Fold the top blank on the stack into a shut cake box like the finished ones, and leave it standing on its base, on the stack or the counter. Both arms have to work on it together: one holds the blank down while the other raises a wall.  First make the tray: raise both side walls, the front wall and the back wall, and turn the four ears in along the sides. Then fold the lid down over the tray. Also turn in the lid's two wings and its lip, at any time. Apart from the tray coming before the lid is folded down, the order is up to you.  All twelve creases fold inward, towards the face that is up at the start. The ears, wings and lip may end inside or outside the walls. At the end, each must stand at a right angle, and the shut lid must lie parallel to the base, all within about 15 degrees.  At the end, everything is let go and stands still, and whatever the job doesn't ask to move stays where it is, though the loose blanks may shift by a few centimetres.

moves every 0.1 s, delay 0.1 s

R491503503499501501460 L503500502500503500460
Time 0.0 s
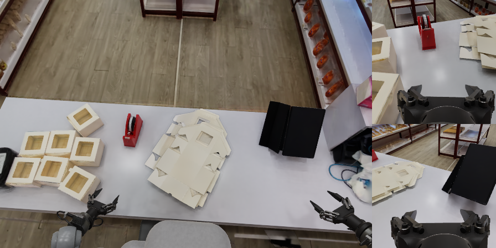C562 R643752299466560572590500543090e612729174 L420793311526560575594500467090e407746168

R481507506497502502460 L505499504500505500460
R465512510496502503460e495489488 L508499508499509499460
R456515513495503504460e495485487 L512499511499511499460e459491519
R443524513491504505460 L513499514499514499460e450487526
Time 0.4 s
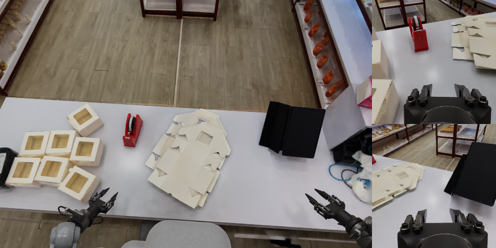C562 R634754303467561572592505539043e611728173 L423792313534560572591499458041e400746172

R435526516491505505464 L517501512498517499466
R429523519492504506480e509459495 L515501515498517499483
R428527516491504506495e518444504 L517500516498517499500
R428532514489503505500 L516501516499517499500e455483546
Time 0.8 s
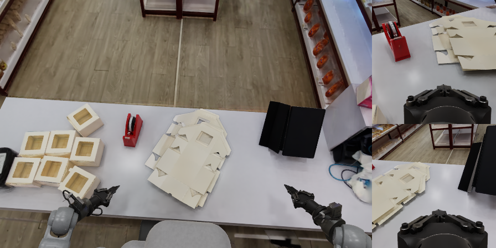C562 R610762313468565569595516528000e612720171 L431792318551562560578496437000e382742186

R427531514489503506500 L516501515499518499500e456478549
R426526517490503506500e530482544 L515504514497518499500
R426525518490503506500e533484556 L516503516498517499500
R424526517491502506500 L515504516498517499500
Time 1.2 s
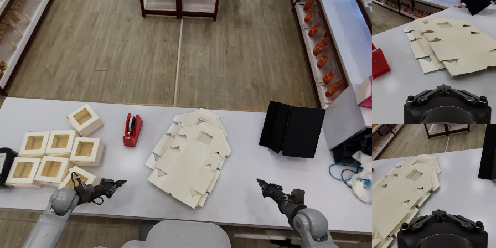C562 R585773321469571563595528515000e623709184 L439792323567561543558493419000e366735208

R424526517491502506500 L515505515498517499500
R424525516491502506500 L513507516498517500500
R425524518491502505500 L513508515498517500500e494498555
R424525517491501505500 L513508516498517499500e510530544
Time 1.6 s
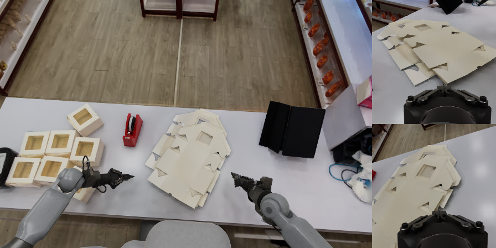C562 R558783331467575558592539502000e634705215 L446793328576561522535490407000e359728232

R425526517491501505500 L515507517499516498500
R428526515491502505500 L515506519499515498500
R429526515491502504500 L514506518499516499500
R438522514493502504500 L513505516499514499500
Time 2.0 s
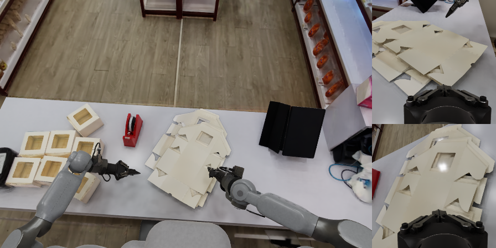C562 R528794341464579550587547488000e629702258 L454797333580560498507487401000e367742251

R446517513494501504500 L510505514499511499500
R460514509495501503500 L507505511499508499500e508498529
R469510508497501502500 L505504508499506499500e503491523
R483506503 L500503504500503501500
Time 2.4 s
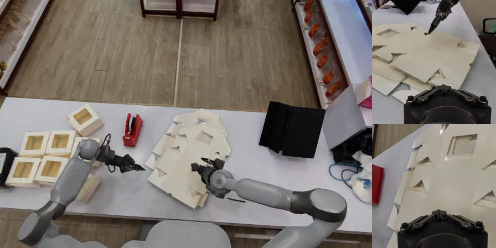C562 R513798346462580546585550483000e620705277 L457798337580558487494486401000e373747262

R493502500 L500501502
hold
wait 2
R501511499 L502506499
R501520498 L504512497
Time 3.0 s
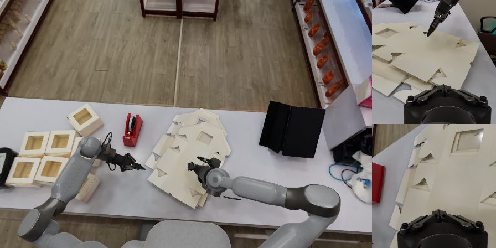C562 R510800346461580546584551483000e618706281 L457799338580559486493486401000e373745265

R502525495 L506518494
R502524494 L507521493e499497502
R501519496 L506519494e498494504
R501514498 L503516495
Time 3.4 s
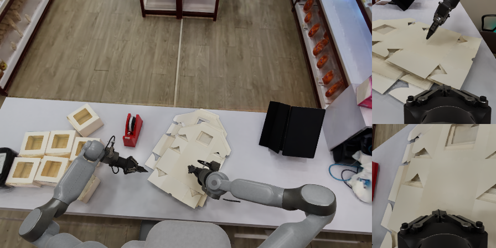C562 R510808345461580546584551482000e617709281 L460805336580558486493486401000e373746264

R500509500 L504512497
R500507500 L505511497
R500505499 L507507495e499496503
R500504499 L509503494e497494503
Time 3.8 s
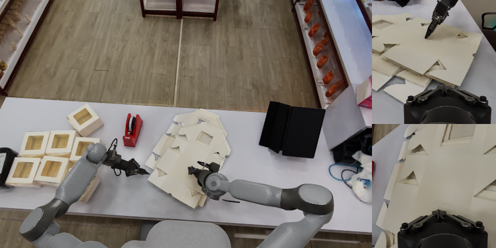C562 R511811345461580545584551482000e616711282 L462811334580559486493486401000e373746265

R500503500 L512499493
R500502500 L514497492
R500502499 L516484490
R501502499 L517473489
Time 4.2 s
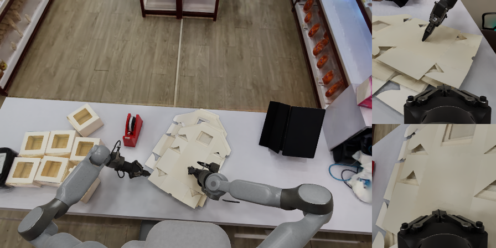C562 R510812345461580546584551483000e616711282 L466809332580559486493486401000e372744265

R501502499 L521469489
R501502499 L524471489
R501502499 L526479486
R501502499 L527486486e500498502
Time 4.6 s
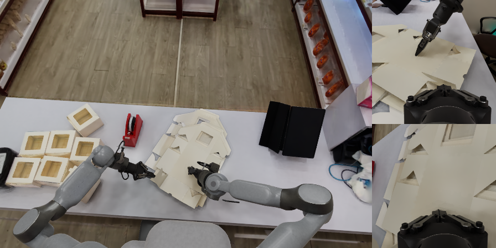C562 R510812345461580546584551483000e616711282 L476798326580559486493486401000e370742263

L518493489
L508498493
L495503509
L488506520498499500500
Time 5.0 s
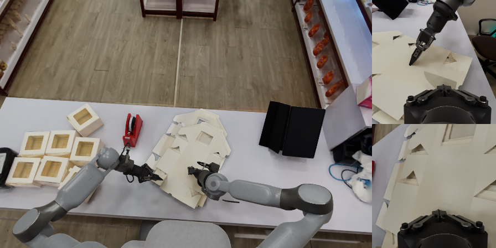C562 R510812345461580546584551483000e616711282 L480797324580559486492486401000e371742264

L481511535498497501500
L479514543498497501500
L484517548497496501500
L489518551497496501500
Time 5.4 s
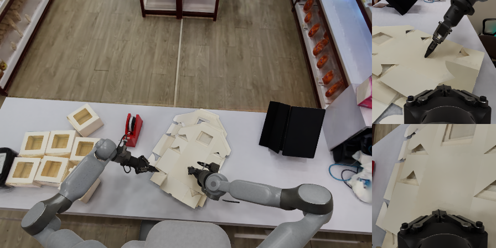C562 R510812345461580546584551483000e616711282 L474801338580559486495483402000e376744271

L495518547497496501500
L498517543498496501500
L500514534498497501500
L500511528498498501500e517495524
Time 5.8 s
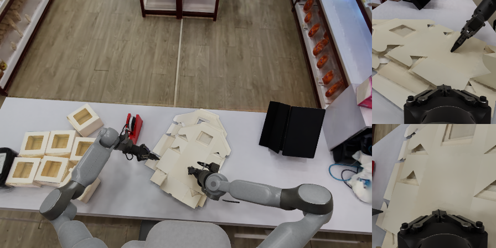C562 R510812345461580546584551483000e616711282 L474807355579560487499480402000e386747283

L501510515e508494514
L502511503
L506508496
L510503494
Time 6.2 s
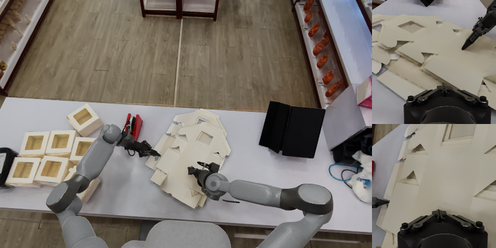C562 R510812345461580546584551483000e616711282 L475812360579560488501479402000e390746288

L514499492
L515497491e495496498
L516484490e491492497
L515473490
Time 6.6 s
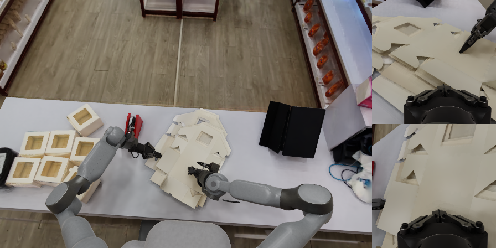C562 R510812345461580546584551483000e616711282 L479810357579560488501479402000e389746287

L521467490
L525469488
L527476486
L527483486
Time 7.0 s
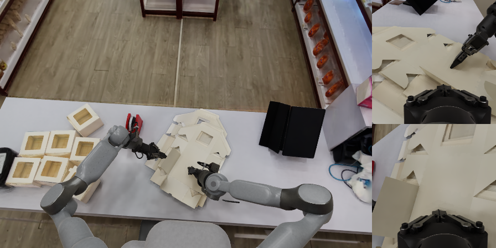C562 R510812345461580546584551483000e616711282 L489799352579561488501479402000e386744286

L518491490
L509496494
L497503513497495499500
L490508528495491499500
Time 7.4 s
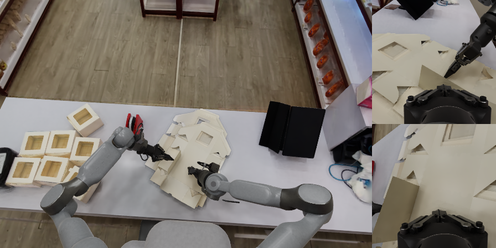C562 R510812345461580546584551483000e616711282 L493797350579560488501478402000e387744287

L485516546492486500500e514500515
L485518556491483500500e522500521
L490522556491484501500
L495522552491485500500
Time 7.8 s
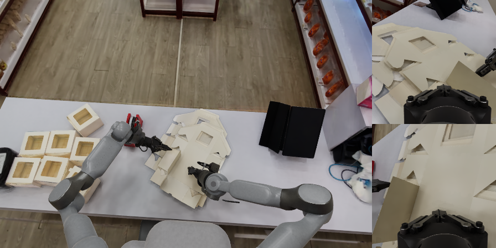C562 R510812345461580546584551483000e616711282 L490803368580559497519468407000e394745292

L499517543493487500500
L499516535494489500500
L501511519496494500500
L503509505
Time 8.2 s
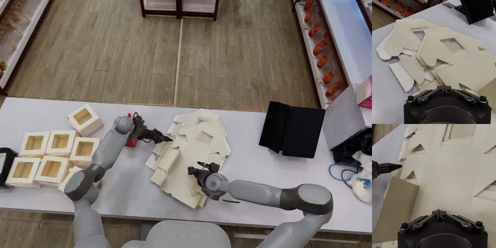C562 R510812345461580546584551483000e616711282 L491809384580560504533460415000e405746299

L505506498
L510503494
L514499492
L515496492
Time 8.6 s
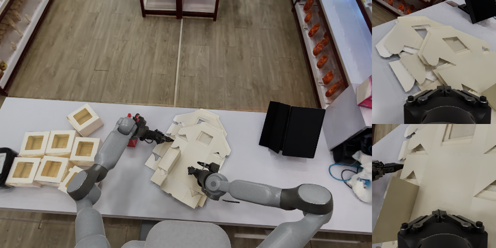C562 R510812345461580546584551483000e616711282 L493811384579561505536460416000e406747299

L518485490
L517475491
L520470490
L524471488e490493499
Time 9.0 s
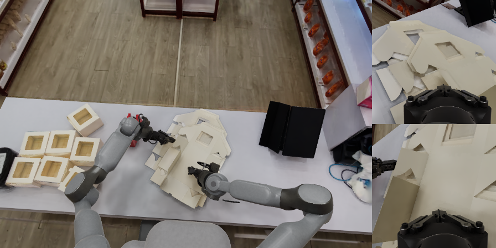C562 R510812345461580546584551483000e616711282 L499805380579561504536459416000e404747298

L525479486e492493500
L524487485
L517495489
L509498493
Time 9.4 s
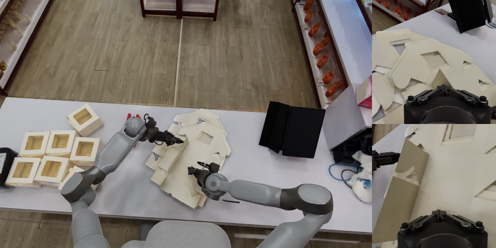C562 R510812345461580546584551483000e616711282 L508798375580560504535460415000e402745298

L502499498e496494502
L501499499e496494502
hold
hold
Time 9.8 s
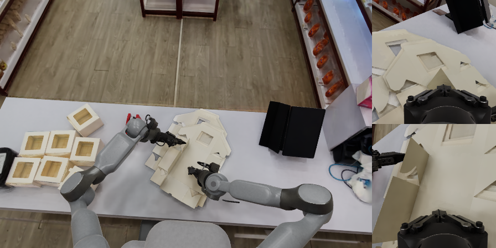C562 R510812345461580546584551483000e616711282 L509798374580560504535459416000e401745298

hold
L492503510498496499500
L483505521495492499500
L475511535493488499500
L474514543491486498500
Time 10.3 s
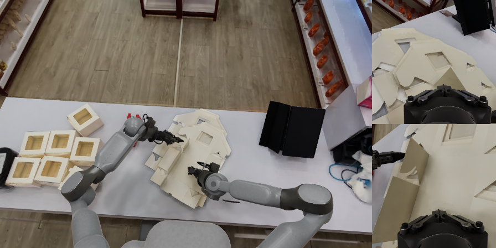C562 R510812345461580546584551483000e616711282 L504800382580560508542455421000e404744300

L478518544491485498500e519491517
L483520543492485498500e523490519
L487520534493489500500
L490517528494491500500
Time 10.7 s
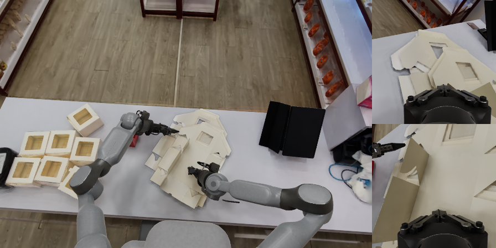C562 R510812345461580546584551483000e616711282 L499807398579559516554445436000e411742305

L496512515497495500500
L500511503
L508507495
L514505491
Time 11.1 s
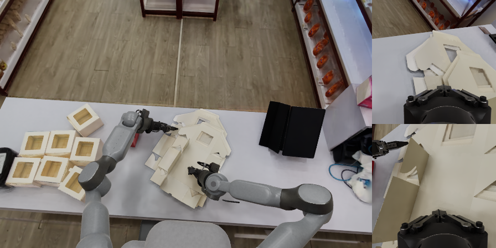C562 R510812345461580546584551483000e616711282 L499811402578560518557444440000e416742307

L514496492
L510490494e491494500
L516481491e486490500
L518477489
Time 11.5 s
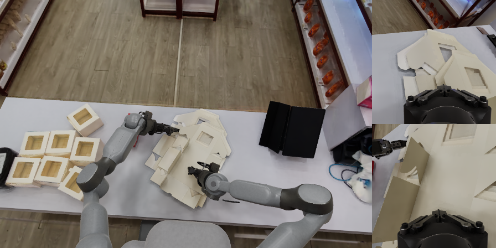C562 R510812345461580546584551483000e616711282 L503808399578560519557443441000e413740307

L524471486
L526471484
L526479483
L526486483
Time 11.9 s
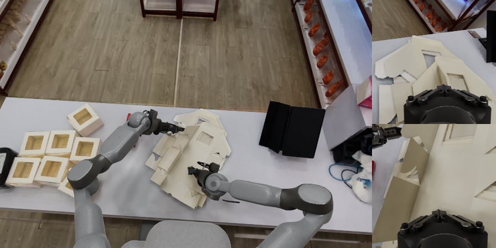C562 R510812345461580546584551483000e616711282 L511798395578559519557443441000e408735307

R500497499 L517494487
R500494499 L508497493
R503487493504496499500 L494490499496497501500e491477505
R505481487508490498500 L486481500492494501500e485457508
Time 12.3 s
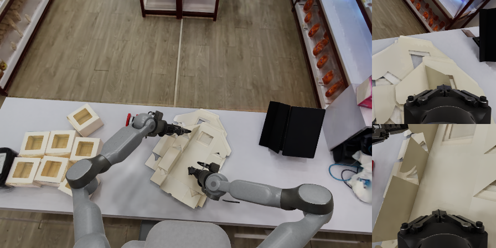C562 R511811343462580546586549485000e618710279 L517794390578560517558441443000e405729308

R508472479514484497500 L482473488490491504500
R512467475517481497500 L485474471488489505500
R515472464518478496500 L499482449485490505500
R518476461520477496500 L509491440484489504500e478479488
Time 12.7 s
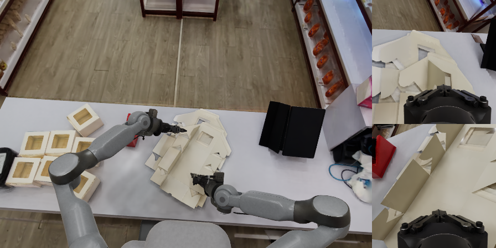C562 R516802332453573550588541522000e626706265 L509785382570568520570437467000e396715307

R519485455519477496500 L518504437484489503500e486487492
R521491455518478496500 L517514439484489505500
R520497456518479496500 L519525443483489504500
R520499458518480496500 L520530450484489504500
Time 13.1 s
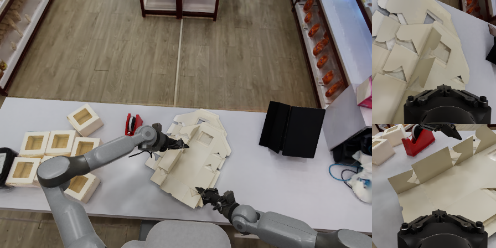C562 R522800313440563549575522563000e634704238 L515789360562577515578437496000e392713304

R517502463515483496500 L517531459486490504500e508531500
R516502471513486497500 L515526466488492502500e508538497
R511500479511489498500 L514518476490493500500
R510500485508492498500 L511513482493495501500
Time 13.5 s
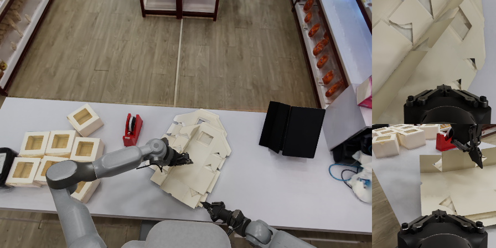C562 R526801299433558546559504581000e635703218 L520801346556582509580443518000e394722304

R504498493504495499500 L506506491497497500500e504518497
R502497501 L503502496e501515495
R498495504
R498494504 L501498501
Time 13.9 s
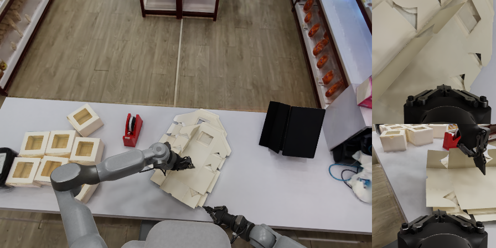C562 R528802296432558544556502583000e635702214 L521803344555583508580444522000e395726304

R498494504
R498494504
R498495503
R498496502
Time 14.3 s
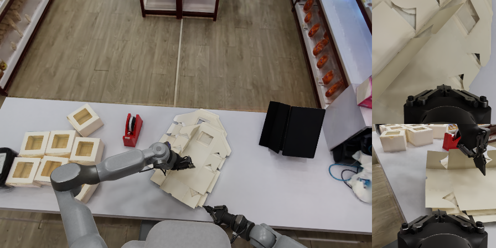C562 R528802297432558545555501583000e635702214 L521802344556583508580444522000e395727304

R499498501
hold
hold
hold
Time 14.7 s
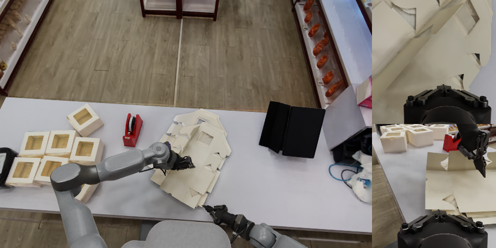C562 R527801297432558545555501583000e635702215 L521802344556583508580444522000e396728304

R498504501 L502507500498498502500
R497508502 L505514500496496504500
R495514500 L507516500495495504500e516525501
R494516500 L505517500495496504500e515531497
R493516499 L505513500497497501500
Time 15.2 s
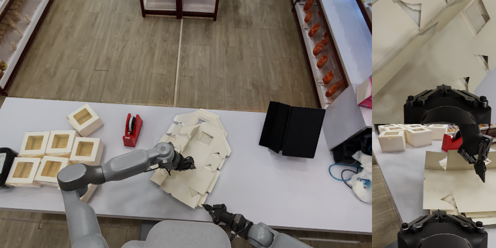C562 R526804299432557546556500583000e635703221 L523809344550587506582451529000e400733304

R494514498 L502509502
R494513498 L500507501e503519491
R494512500 L500505500e504523490
R491508501 L503503498
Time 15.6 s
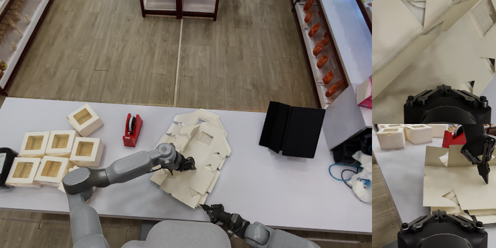C562 R524808300432557546556500583000e636704230 L523811344549587507582451530000e402739302

R490505502 L501504499
R487502503 L500504499e503514493
R486500505 L499504499e504517491
R483485506 L499504498
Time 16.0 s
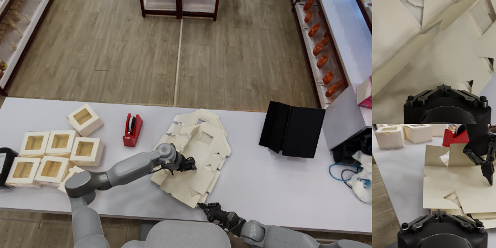C562 R521810302432557545556500583000e635705237 L524811345550586507582450530000e403744300

R481473507 L499503498
R478467511 L499503498
R476470513 L499503498e504513493
R473479514 L499503498e505516492
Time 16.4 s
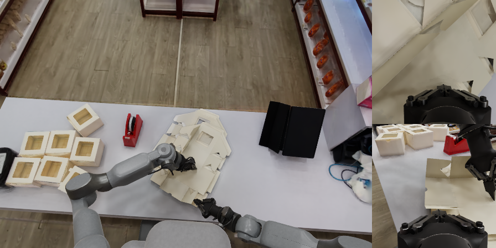C562 R514801306432558545556501583000e635705241 L524811345550586507581450530000e404746299

R471486514 L499503498
R479494507 L499503498
R487497501 L499503498
R501508493 L499502499e505512493
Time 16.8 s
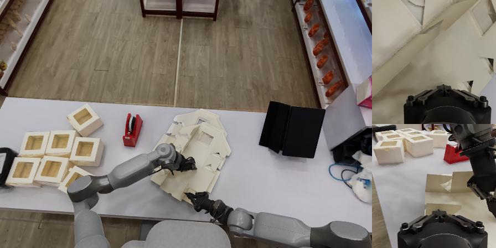C562 R505795311432557545555500583000e633705250 L524811345550586507581450530000e405750297

R509515487 L499502499e506514492
R511526483 L499502498
R507532483 L499502499
R499531485 L499502499
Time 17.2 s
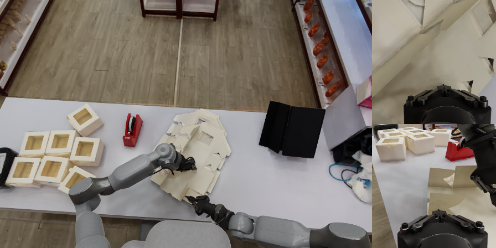C562 R508802306431556546556500583000e632707252 L524812344550586507581450530000e406752295

R493527487 L499502499
R491519493 L499502499e505510494
R492515497 L499502499e505512493
R492508502 L499502499
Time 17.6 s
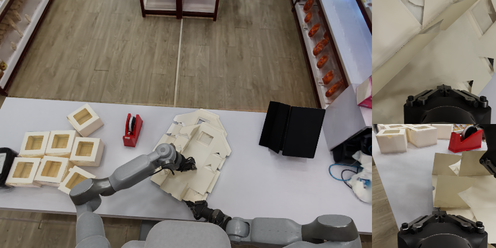C562 R506810304432557545555500583000e630711258 L524812344550586507581450530000e406753295

R490504503 L499502499
R487500506 L499502499
R484499507 L499502499
R490488510 L499502499
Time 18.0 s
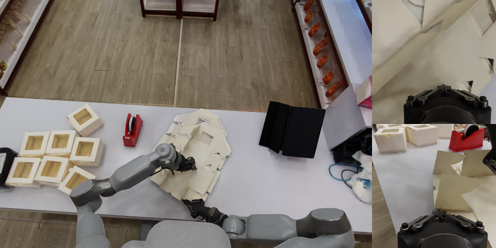C562 R502811306432558545556501583000e628713263 L524811344550586507581450530000e407754294

R497479512 L498502499
R504470519 L498502499
R508467524 L499502499e504508495
R513471530 L499502499e504508495
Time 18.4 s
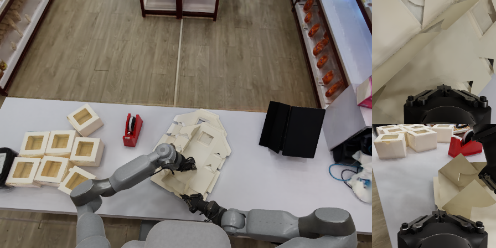C562 R501801312431558543554502584000e629709261 L524811344550586507581450530000e407754294

R516477533 L499502499
R515487529 L498502499
R512494522 L498502499
R507499511 L498502499
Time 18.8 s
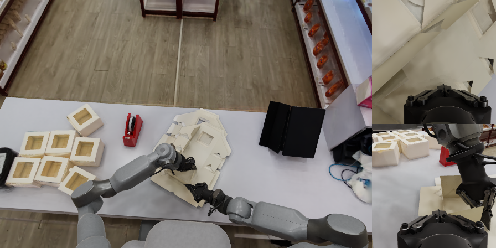C562 R506795322431557544555501584000e631704256 L524812344550586507581450530000e407755293

R504501505 L498502499
R501501501 L498502499
L498502499
L498502499
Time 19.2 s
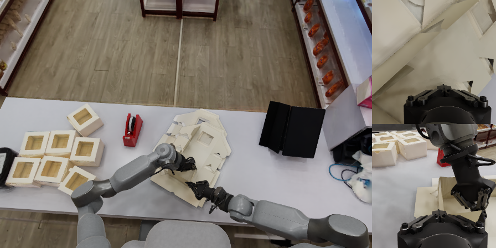C562 R507795323431557545555501583000e632704254 L524812344550586507581450530000e407755293

L498502499
L498502499
L498502499
L498502499
L498502499
L498502499
L498502499
L498502499
R507503489499499500500 L498502499
R513506478497497500500 L498502499
R529510476495495501500 L498502499
R540512481495494501500 L498502499
R552516498495496500500 L498502499
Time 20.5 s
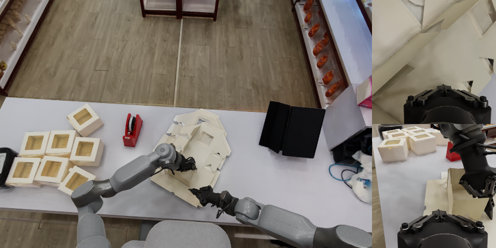C562 R513797314427559536548506588000e634704246 L524812344550586507581450530000e407755293

R553517507495495500500 L498502499
R548519517496495499500 L498502499
R541521521497495499500 L498502499
R528519518498495499500 L498502499
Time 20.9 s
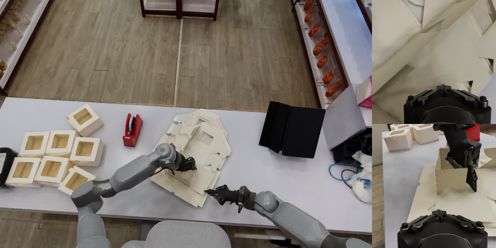C562 R534805316424560524539513591000e635703238 L524812344550586507581450530000e407755293

R521518514497496499500 L498502499
R507514507498498500500 L498502499
R499512505 L498502499
R492507501 L498502499
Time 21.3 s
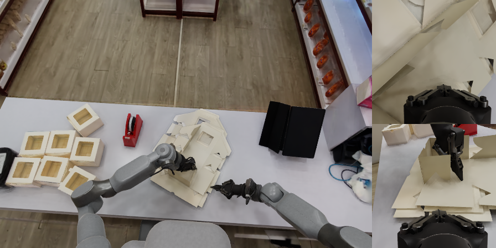C562 R539810321424561521537514592000e634703245 L524812344550586507581450530000e407755293

R490504502 L498502499
R487500504 L498502499
R486498505 L498502499
R483484506 L498502499
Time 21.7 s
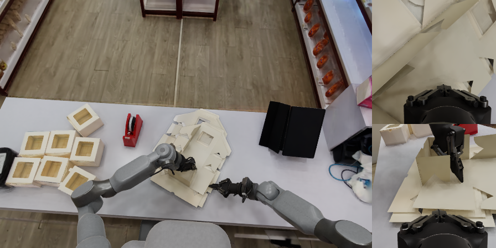C562 R535811324424561521537515592000e633703249 L524812344550586507581450530000e407755293

R481472506 L498502499
R478466511 L498502499
R477468513 L498502499
R474476513 L498502499
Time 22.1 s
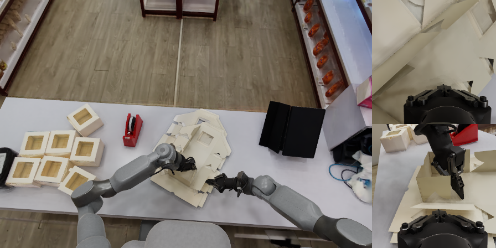C562 R527801328424562521538516591000e632702252 L524812344550586507581450530000e407755293

R471483513 L498502499
R480492506 L498502499
R489497501 L498502499
R504502501498505501500 L498502499
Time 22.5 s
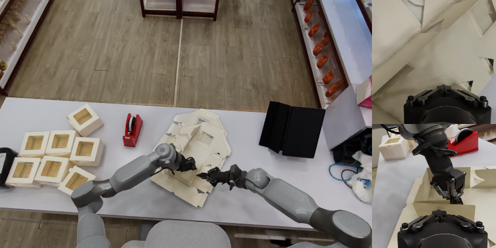C562 R520796332424561521537515592000e631701255 L524812344550586507581450530000e407755293

R514504503496512503500 L498502499
R524508502494519504500 L498502499
R530511502493522505500 L498502499
R531512503492524506500 L498502499
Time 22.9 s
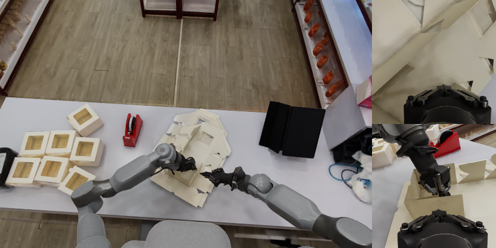C562 R527798335426559533553521582000e633702250 L524812344550586507581450530000e407755293

R532513506492525505500 L498502499
R530514507492524505500 L498502499
R528514510492524506500 L498502499
R527515512492524505500 L498502499
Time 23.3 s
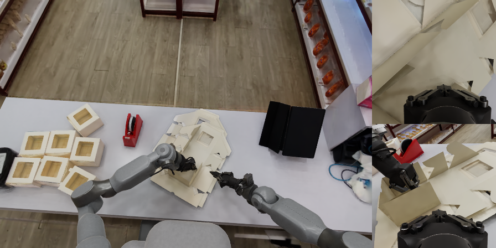C562 R540802339437558552577534555000e635704241 L524812344550586507581450530000e407755293

R525515512493524505500 L498502499
R521513512494522505500 L498502499
R517513510493519504500 L498502499
R511509509494515504500 L498502499
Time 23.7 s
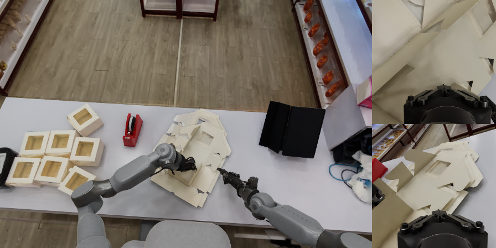C562 R551808344454560566587544522000e635705241 L524812344550586507581450530000e407755293

R508506508496512503500 L498502499
R501508504498506502500 L498502499
R493509501 L498502499
R491507502 L498502499
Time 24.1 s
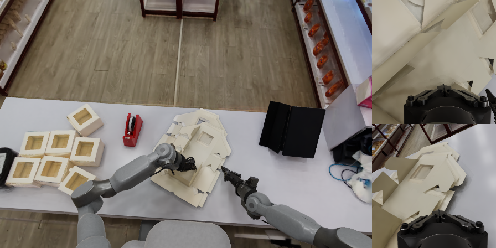C562 R554810347461561569588548507000e634706245 L524812344550586507581450530000e407755293

R490504503 L498502499
R487499506 L498502499
R485497507 L498502499
R483486508 L498502499
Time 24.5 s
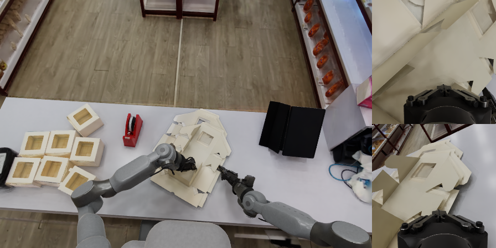C562 R551812350462561569588548507000e633706250 L524812344550586507581450530000e407755293

R482476508 L498502499
R478469511 L498502499
R476470512 L498502499
R473477513 L498502499
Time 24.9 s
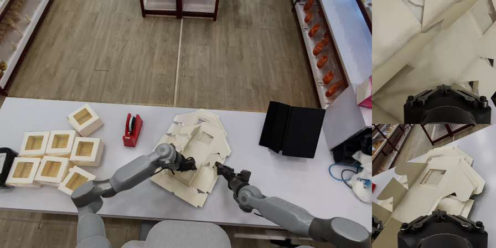C562 R544804354462562569588547506000e632706253 L524812344550586507581450530000e407755293

R472484513 L498502499
R480492508 L498502499
R488496504 L498502499
R497500501 L498502499
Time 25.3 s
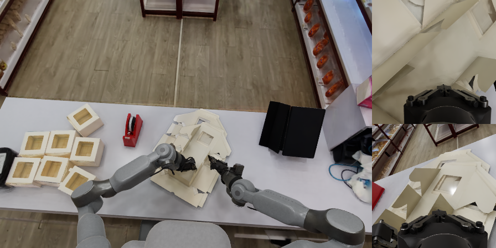C562 R536798358461561569588548507000e630705259 L524812344550586507581450530000e407755293

L498502499
L498502499
L498502499
L498502499
L498502499
L498502499
L498502499
L498502499
L498502499
L498502499
L498502499
L498502499
R513500497499504503522 L498502499
R526501495497508507522 L498502499
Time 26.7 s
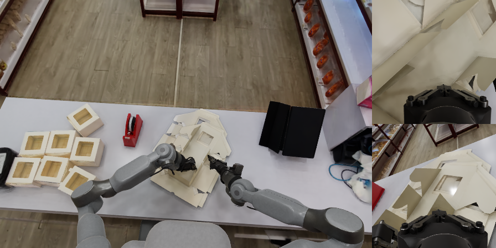C562 R536798358461561569587549507002e630705259 L524812344550586507581450530000e407755293

R543507497495513511518 L498502499
R552509501495515513505 L498502499
R552515509495515512500 L498502499
R547519514495515511500 L498502499
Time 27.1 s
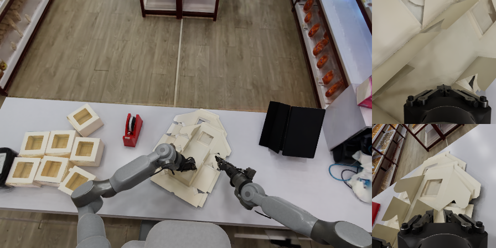C562 R550801357462558572577563490022e633706249 L524812344550586507581450530000e407755293

R535518515496512509500 L498502499
R527516513497509507500 L498502499
R511513510498505504500 L498502499
R499512506 L498502499
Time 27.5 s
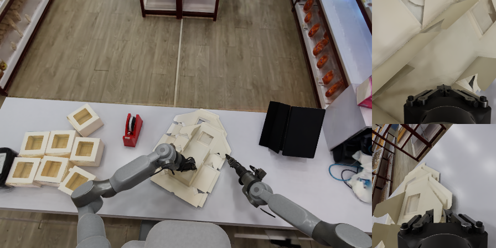C562 R563807362466558574566571475022e633707248 L524812344550586507581450530000e407755293

R490507505 L498502499
R491504505 L498502499
R490500506 L498502499
R489498507 L498502499
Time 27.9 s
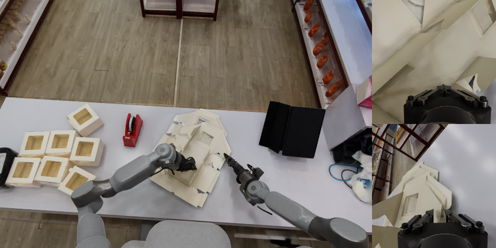C562 R560810364466558574566571475022e632708253 L524812344550586507581450530000e407755293

R489491508498501498500 L498502499
R491486508496501496500 L498502499
R488477511493502494500 L498502499
R487474512490503492500 L498502499
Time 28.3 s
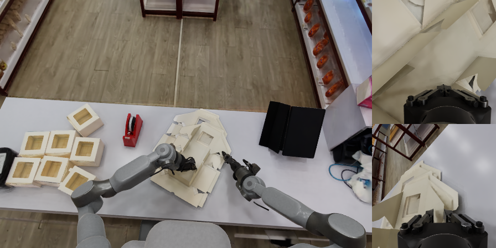C562 R558808366471564571568566468022e631707257 L524812344550586507581450530000e407755293

R484471517490503492500 L498502499
R486474520489503491500 L498502499
R489481519493502493500 L498502499
R491486518497501496500 L498502499
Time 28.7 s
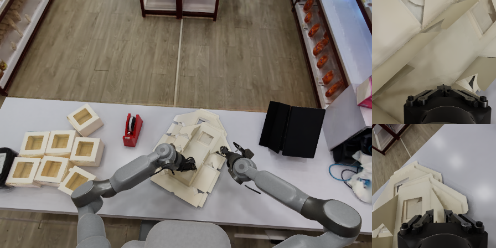C562 R555800370484578560573550454022e627703267 L524812344550586507581450530000e407755293

R497496507 L498502499
R498496504e499504501 L498502499
Re501505498 L498502499
L498502499
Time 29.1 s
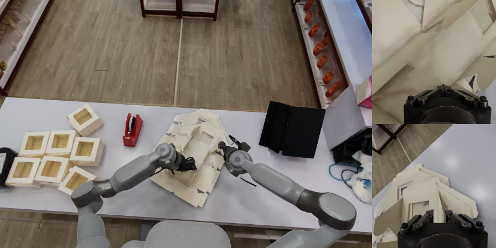C562 R553798373486580558574547452022e624702271 L524812344550586507581450530000e407755293

R502501500 L498502499
R502500501 L498502499
R502500500 L498502499
L498502499
L498502499
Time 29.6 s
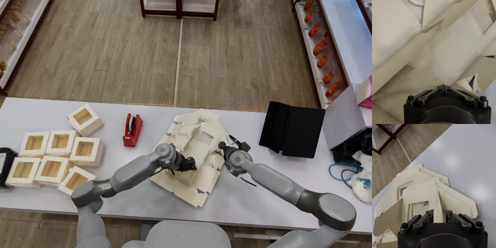C562 R554798373486580558574547452022e624703271 L524812344550586507581450530000e407755293

L498502499
L498502499
L498502499
L498502499
R498499501498499497479 L498502499
R496498503495499494479 L498502499
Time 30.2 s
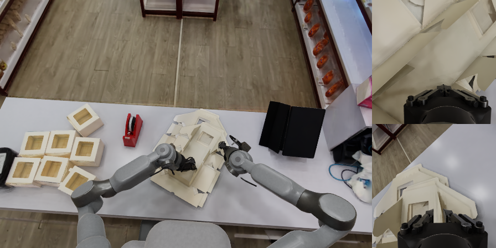C562 R554798373487581557574546451017e624702272 L524812344550586507581450530000e407755293

R491495507493498491487 L498502499
R490495507491498488500 L498502499
R490496507492499487500e473502533 L498502499
R489496507493500487500e472507531 L498502499
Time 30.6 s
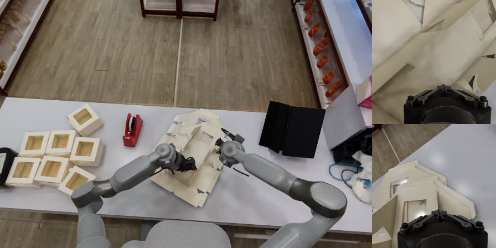C562 R552796374500589546581526448002e616700282 L524811344551586507581450530000e407756293

R489495503495499492499 L498502500
R489490501497498495499 L498502500
R489482493499498498499 L498502500
R487477486499496500499e504500497 L498502500
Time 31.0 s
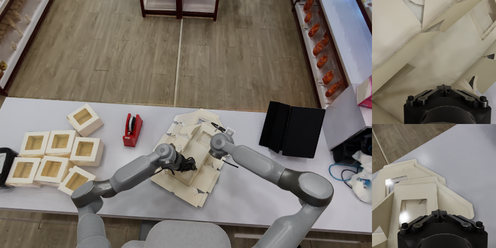C562 R550792375509591541584516447002e611700289 L524812344551586506581450530000e407756293

R483474477499495501499e507501494 L498502500
R480474471498495500499 L498502500
R476476463497494499499 L498502500
R475477460497494499499 L498502501
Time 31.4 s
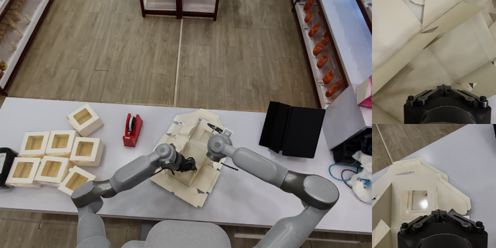C562 R545782367508591541586515451002e612699287 L524812344551586506581450530000e407756293

R474483457497494498499 L498502501
R473487455497495497499 L498502501
R472495453496495497499 L498502501
R472500454495495497499 L498502501
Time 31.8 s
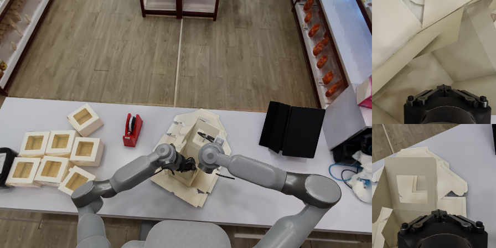C562 R536775352508592539589510456002e610695289 L524812344551586506581450530000e407756293

R474506457495496497499 L498502501
R476509460496497496499 L498502501
R480512465497497497499e477489516 L498502501
R482514470497497497499e478488514 L498502501
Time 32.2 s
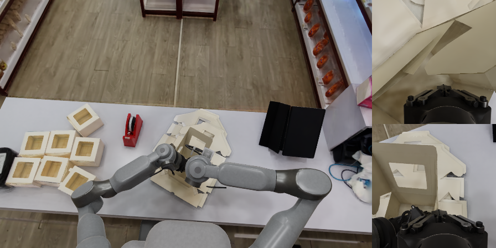C562 R527776337511593534591505458002e604693294 L524812344551586506581450530000e407756293

R489510481498498497499 L498502501
R492508487498498498499 L498502501
R495505493 L498502501
R497503495 L498502501
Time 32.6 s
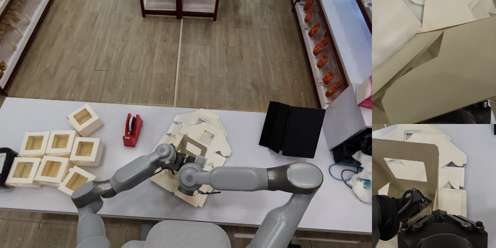C562 R523779330513594533591501460002e599690298 L524812344551586506581450530000e407756293

R498503497 L498502501
R499502497 L498502501
R499502497 L498502501
R499502497 L498502501
R499502498 L498502501
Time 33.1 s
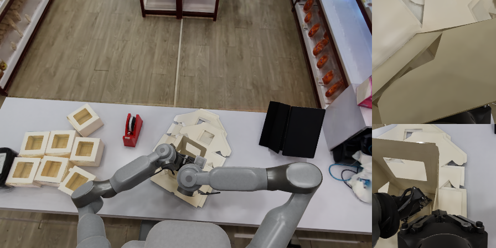C562 R523779330513594532592501460002e598690299 L524812344551586506581450530000e407756293

R499502499 L498502501
L498502501
L498502501
L498502501
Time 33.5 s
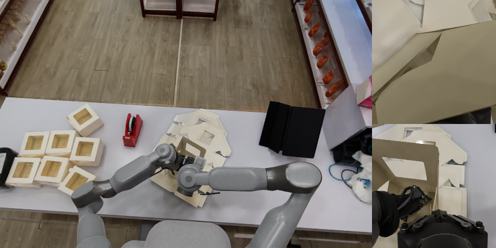C562 R523780329513594532592500460002e598690299 L524812344551586506581450530000e407756293

L498502501
L498502501
L498498501
L497495500
L493483499502502497500
L491472499505504494500
L489457499507505490500
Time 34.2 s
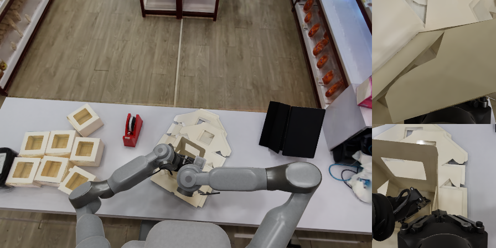C562 R522780329513594532592501460002e598690299 L520808343553585507581448527000e403755290

L489449495508507487500e472497479
L484447496510507487500e471497476
L485446495510508486500
L489451499513516491500
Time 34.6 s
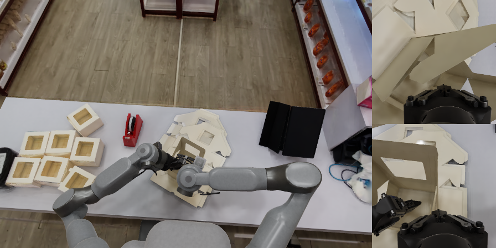C562 R522780329513594532592501460002e598690299 L515791341566575508573434514000e392751285

L494457504518522496500
L497458509520524497500
L494463509519525499500e474344543
L491464508521528500500e497330539
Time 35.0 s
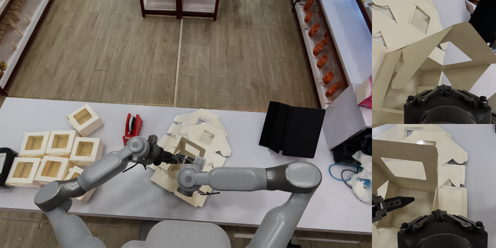C562 R522780329513594532592501460002e598690299 L516774340575566502564427476000e384726292

L485460512523531500500e513349527
L483457517525533500500e523378518
L486456519526533501500e527413513
L496458520525533501500e531443514
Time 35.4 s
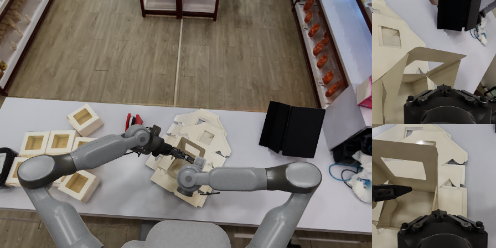C562 R522780329513594532592501460002e598690299 L515764342577564492548435441000e387692301

L507462520522529499500e532465515
L516471520519525498500
L520477520519524498500
L526488519518523498500
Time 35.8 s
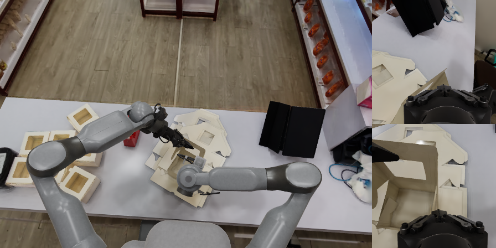C562 R522780329513594532592501460002e598690299 L517753348572566480514458410000e401678307

L529498518517522497500e545497521
L525508512509513498500e534503516
L518514509502503500500
L514512505
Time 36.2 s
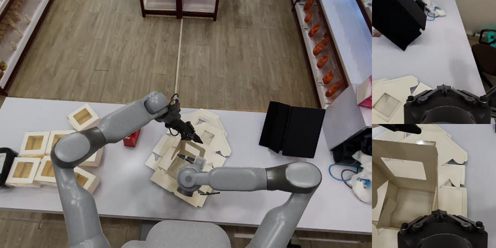C562 R522780329513594532592501460002e598690299 L527755355569568475491475404000e416677314

L513509502
L508502500
L505498499
L504496498
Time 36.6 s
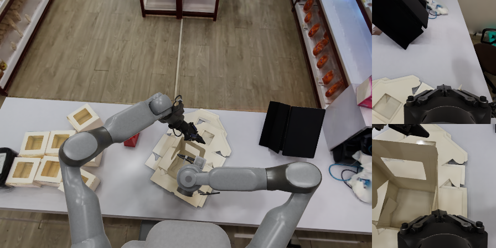C562 R522780329513594532592501460002e598690299 L529758356569568475491474404000e419679315

L504496498
L504496498
L504496498
L503497498
L502498498
L501499499
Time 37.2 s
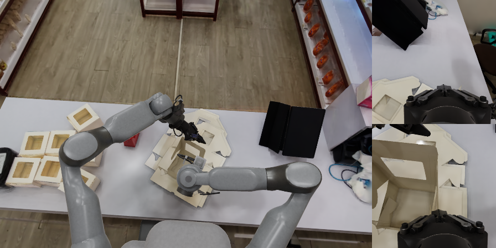C562 R522780329513594532592501460002e598690299 L530758355569568475491475404000e419679315

hold
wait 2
L497499492
L494498483
L492499480
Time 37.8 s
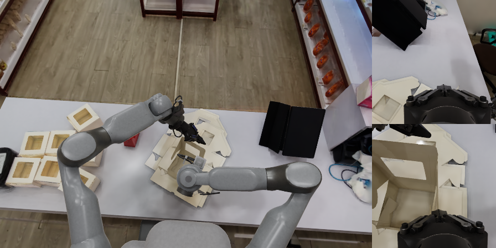C562 R522780329513594532592501460002e598690299 L529757354569568476490475404000e417679315

L493500482
Re499492499 L493502485
Re499492499 L493502486
L494504488
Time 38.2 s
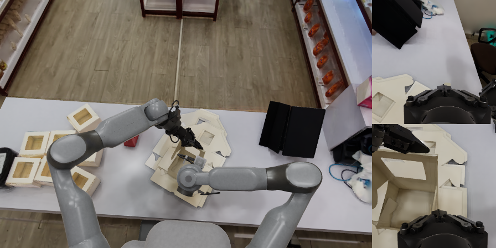C562 R523780329513594532592501460002e598689299 L526757347569568476490476404000e411677312

L496505491
L497505495
L498504497
R499501499 L498500500
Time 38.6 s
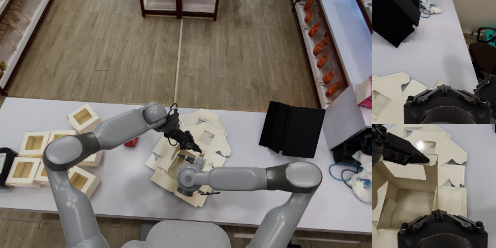C562 R523780329513594532592500460002e598689299 L525758345569568475490475404000e409677311

R498503498 L498497502
R497508495499501499499 L493497505
R495513493498502498499 L488499507
R495518492498502497499 L483502509
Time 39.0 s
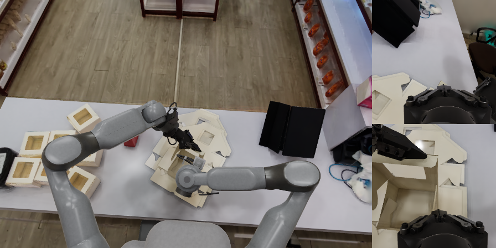C562 R521782328515594531591499458002e595689300 L523756346569568475490475404000e408677311

R495520492498502497499 L480504509
R497518494 L479512503
R498515496499501498499 L478518497
R499509497e494500503 L487515494
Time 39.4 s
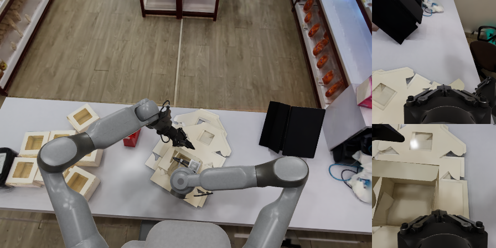C562 R520788327518594529590496456002e590691304 L515759348569568476490476404000e405677310

R500505498 L496507497
R501502499 L500502499
hold
hold
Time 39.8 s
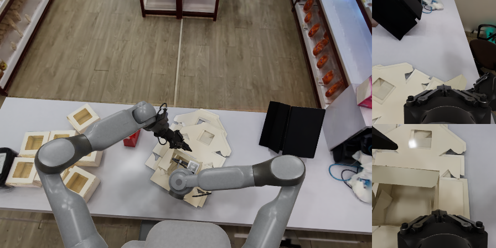C562 R520789326519594529589496456002e589691304 L514761347569568475490475404000e403678309

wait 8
R499499499500500500514 L497501498
R499499499500500500513 L493503496
R498498499500500501510 L494503496
R497496497500500502500 L497503496
R494491490499499506500 L498502496
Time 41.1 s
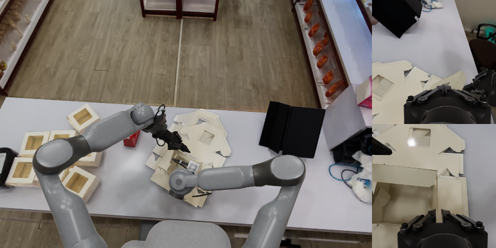C562 R520789325519594528589495455013e590691304 L512762346569568475490475404000e402679308

R492486484498499509500 L497503496
R504489483499500507500 L496504494501501500500
R516493485500500505500 L495505491501502499500
R531495490499500506500 L492508486503504499500
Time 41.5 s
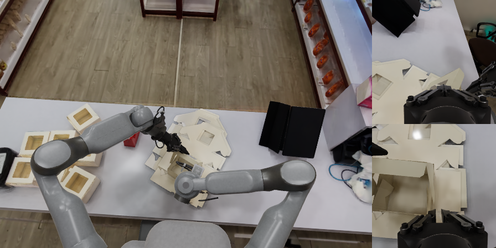C562 R520786318510596525590502456013e598692298 L511764344569568475489475404000e400679307

R540494497498500507500e562510450 L490513482505505499500
R546492511498502507500 L489519478506506498500
R544492522499502508500 L488522476506507497500e480515490
R539492527500503507500 L489528476506507498500e482520491
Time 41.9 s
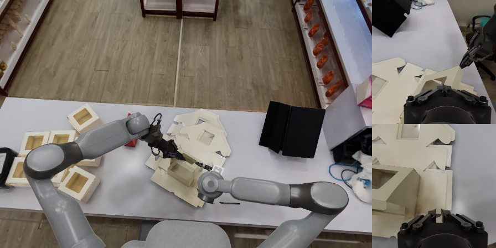C562 R534785317501598522591508459013e617695281 L506770338569568475481484403000e394681305

R534492526500503505500 L492529479507507497500
R525494521500502504500 L495527484507507497500
R519496517499502504500 L495528488506506498500
R510498509 L497523492504505498500
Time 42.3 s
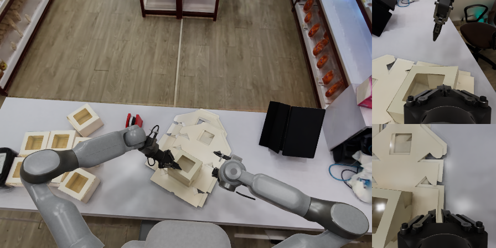C562 R547782326494598520590514458013e627700266 L502784331569568476470497405000e389689302

R504499504 L498518494503504499500e497514500
R501499502 L499511499502502500500e498511500
R501498502 L501505500501501499500
R501498502 L501501502
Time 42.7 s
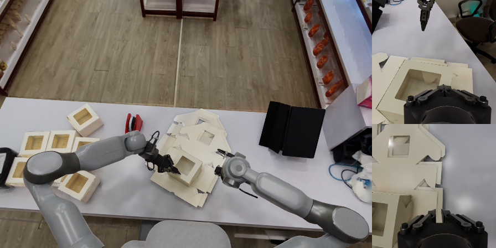C562 R548783326493598520589515457013e628703264 L501790329569568474466499406000e389692303

R501498502
R500498502
hold
hold
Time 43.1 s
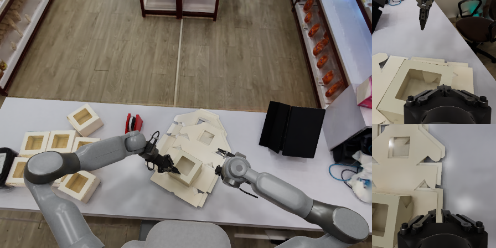C562 R548782327493598520589515457013e628703264 L501790329569568474466499406000e389693303

hold
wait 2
R500500500500500500540 L497489502500500500540
R500500500500500500540 L494478503500500500540
R500500500500500500540 L483470510501499499540
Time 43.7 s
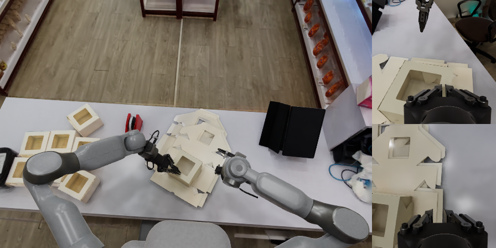C562 R548782327493598520589515457033e628703264 L500787330569568474465499406018e388692302

R500500500500500500540 L472470513501500500540
R500500500500500500535 L460477519500499500540
R500500500500500500522 L455483522500499500536e482507482
R500500500500500500508 L457491521500499500520e484512485
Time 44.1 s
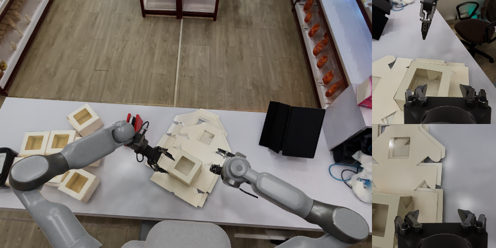C562 R548782327493598520589515457088e628703264 L485776336568568474465500406081e382689296

L465494518500499499508
L473497513
L478498511
L489499505
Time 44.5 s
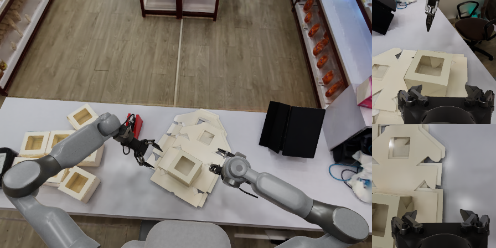C562 R548782327493598520589515457089e628703264 L475774342569568474465500406089e378691293

L496500502
hold
hold
hold
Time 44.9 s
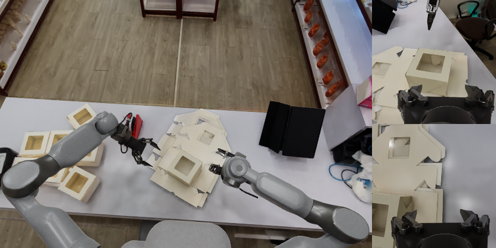C562 R548782327493598520589515457089e628703264 L473774343569568475465500406089e378691292

hold
hold
hold
hold
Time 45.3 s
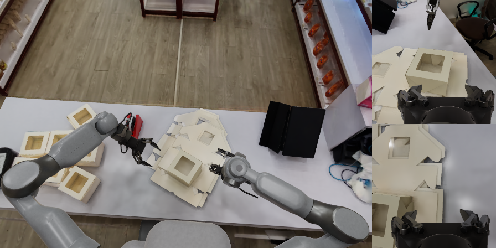C562 R548782327493598520589515457089e628703264 L473774343569568475465500406089e378691292

hold
hold
hold
hold
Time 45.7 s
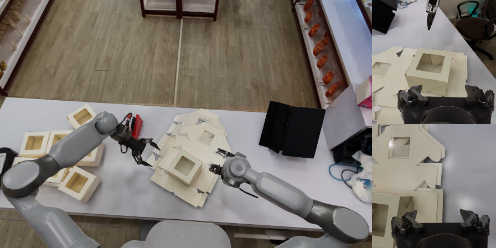C562 R548782327493598520589515457089e628703264 L473774343569568475465500406089e378691292

hold
hold
hold
hold
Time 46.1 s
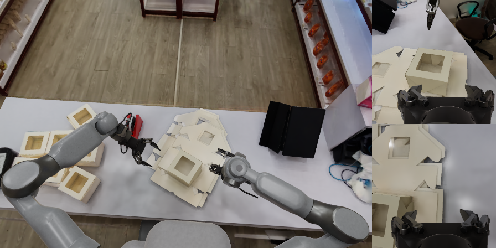C562 R548782327493598520589515457089e628703264 L473774343569568475465500406089e378691292

done
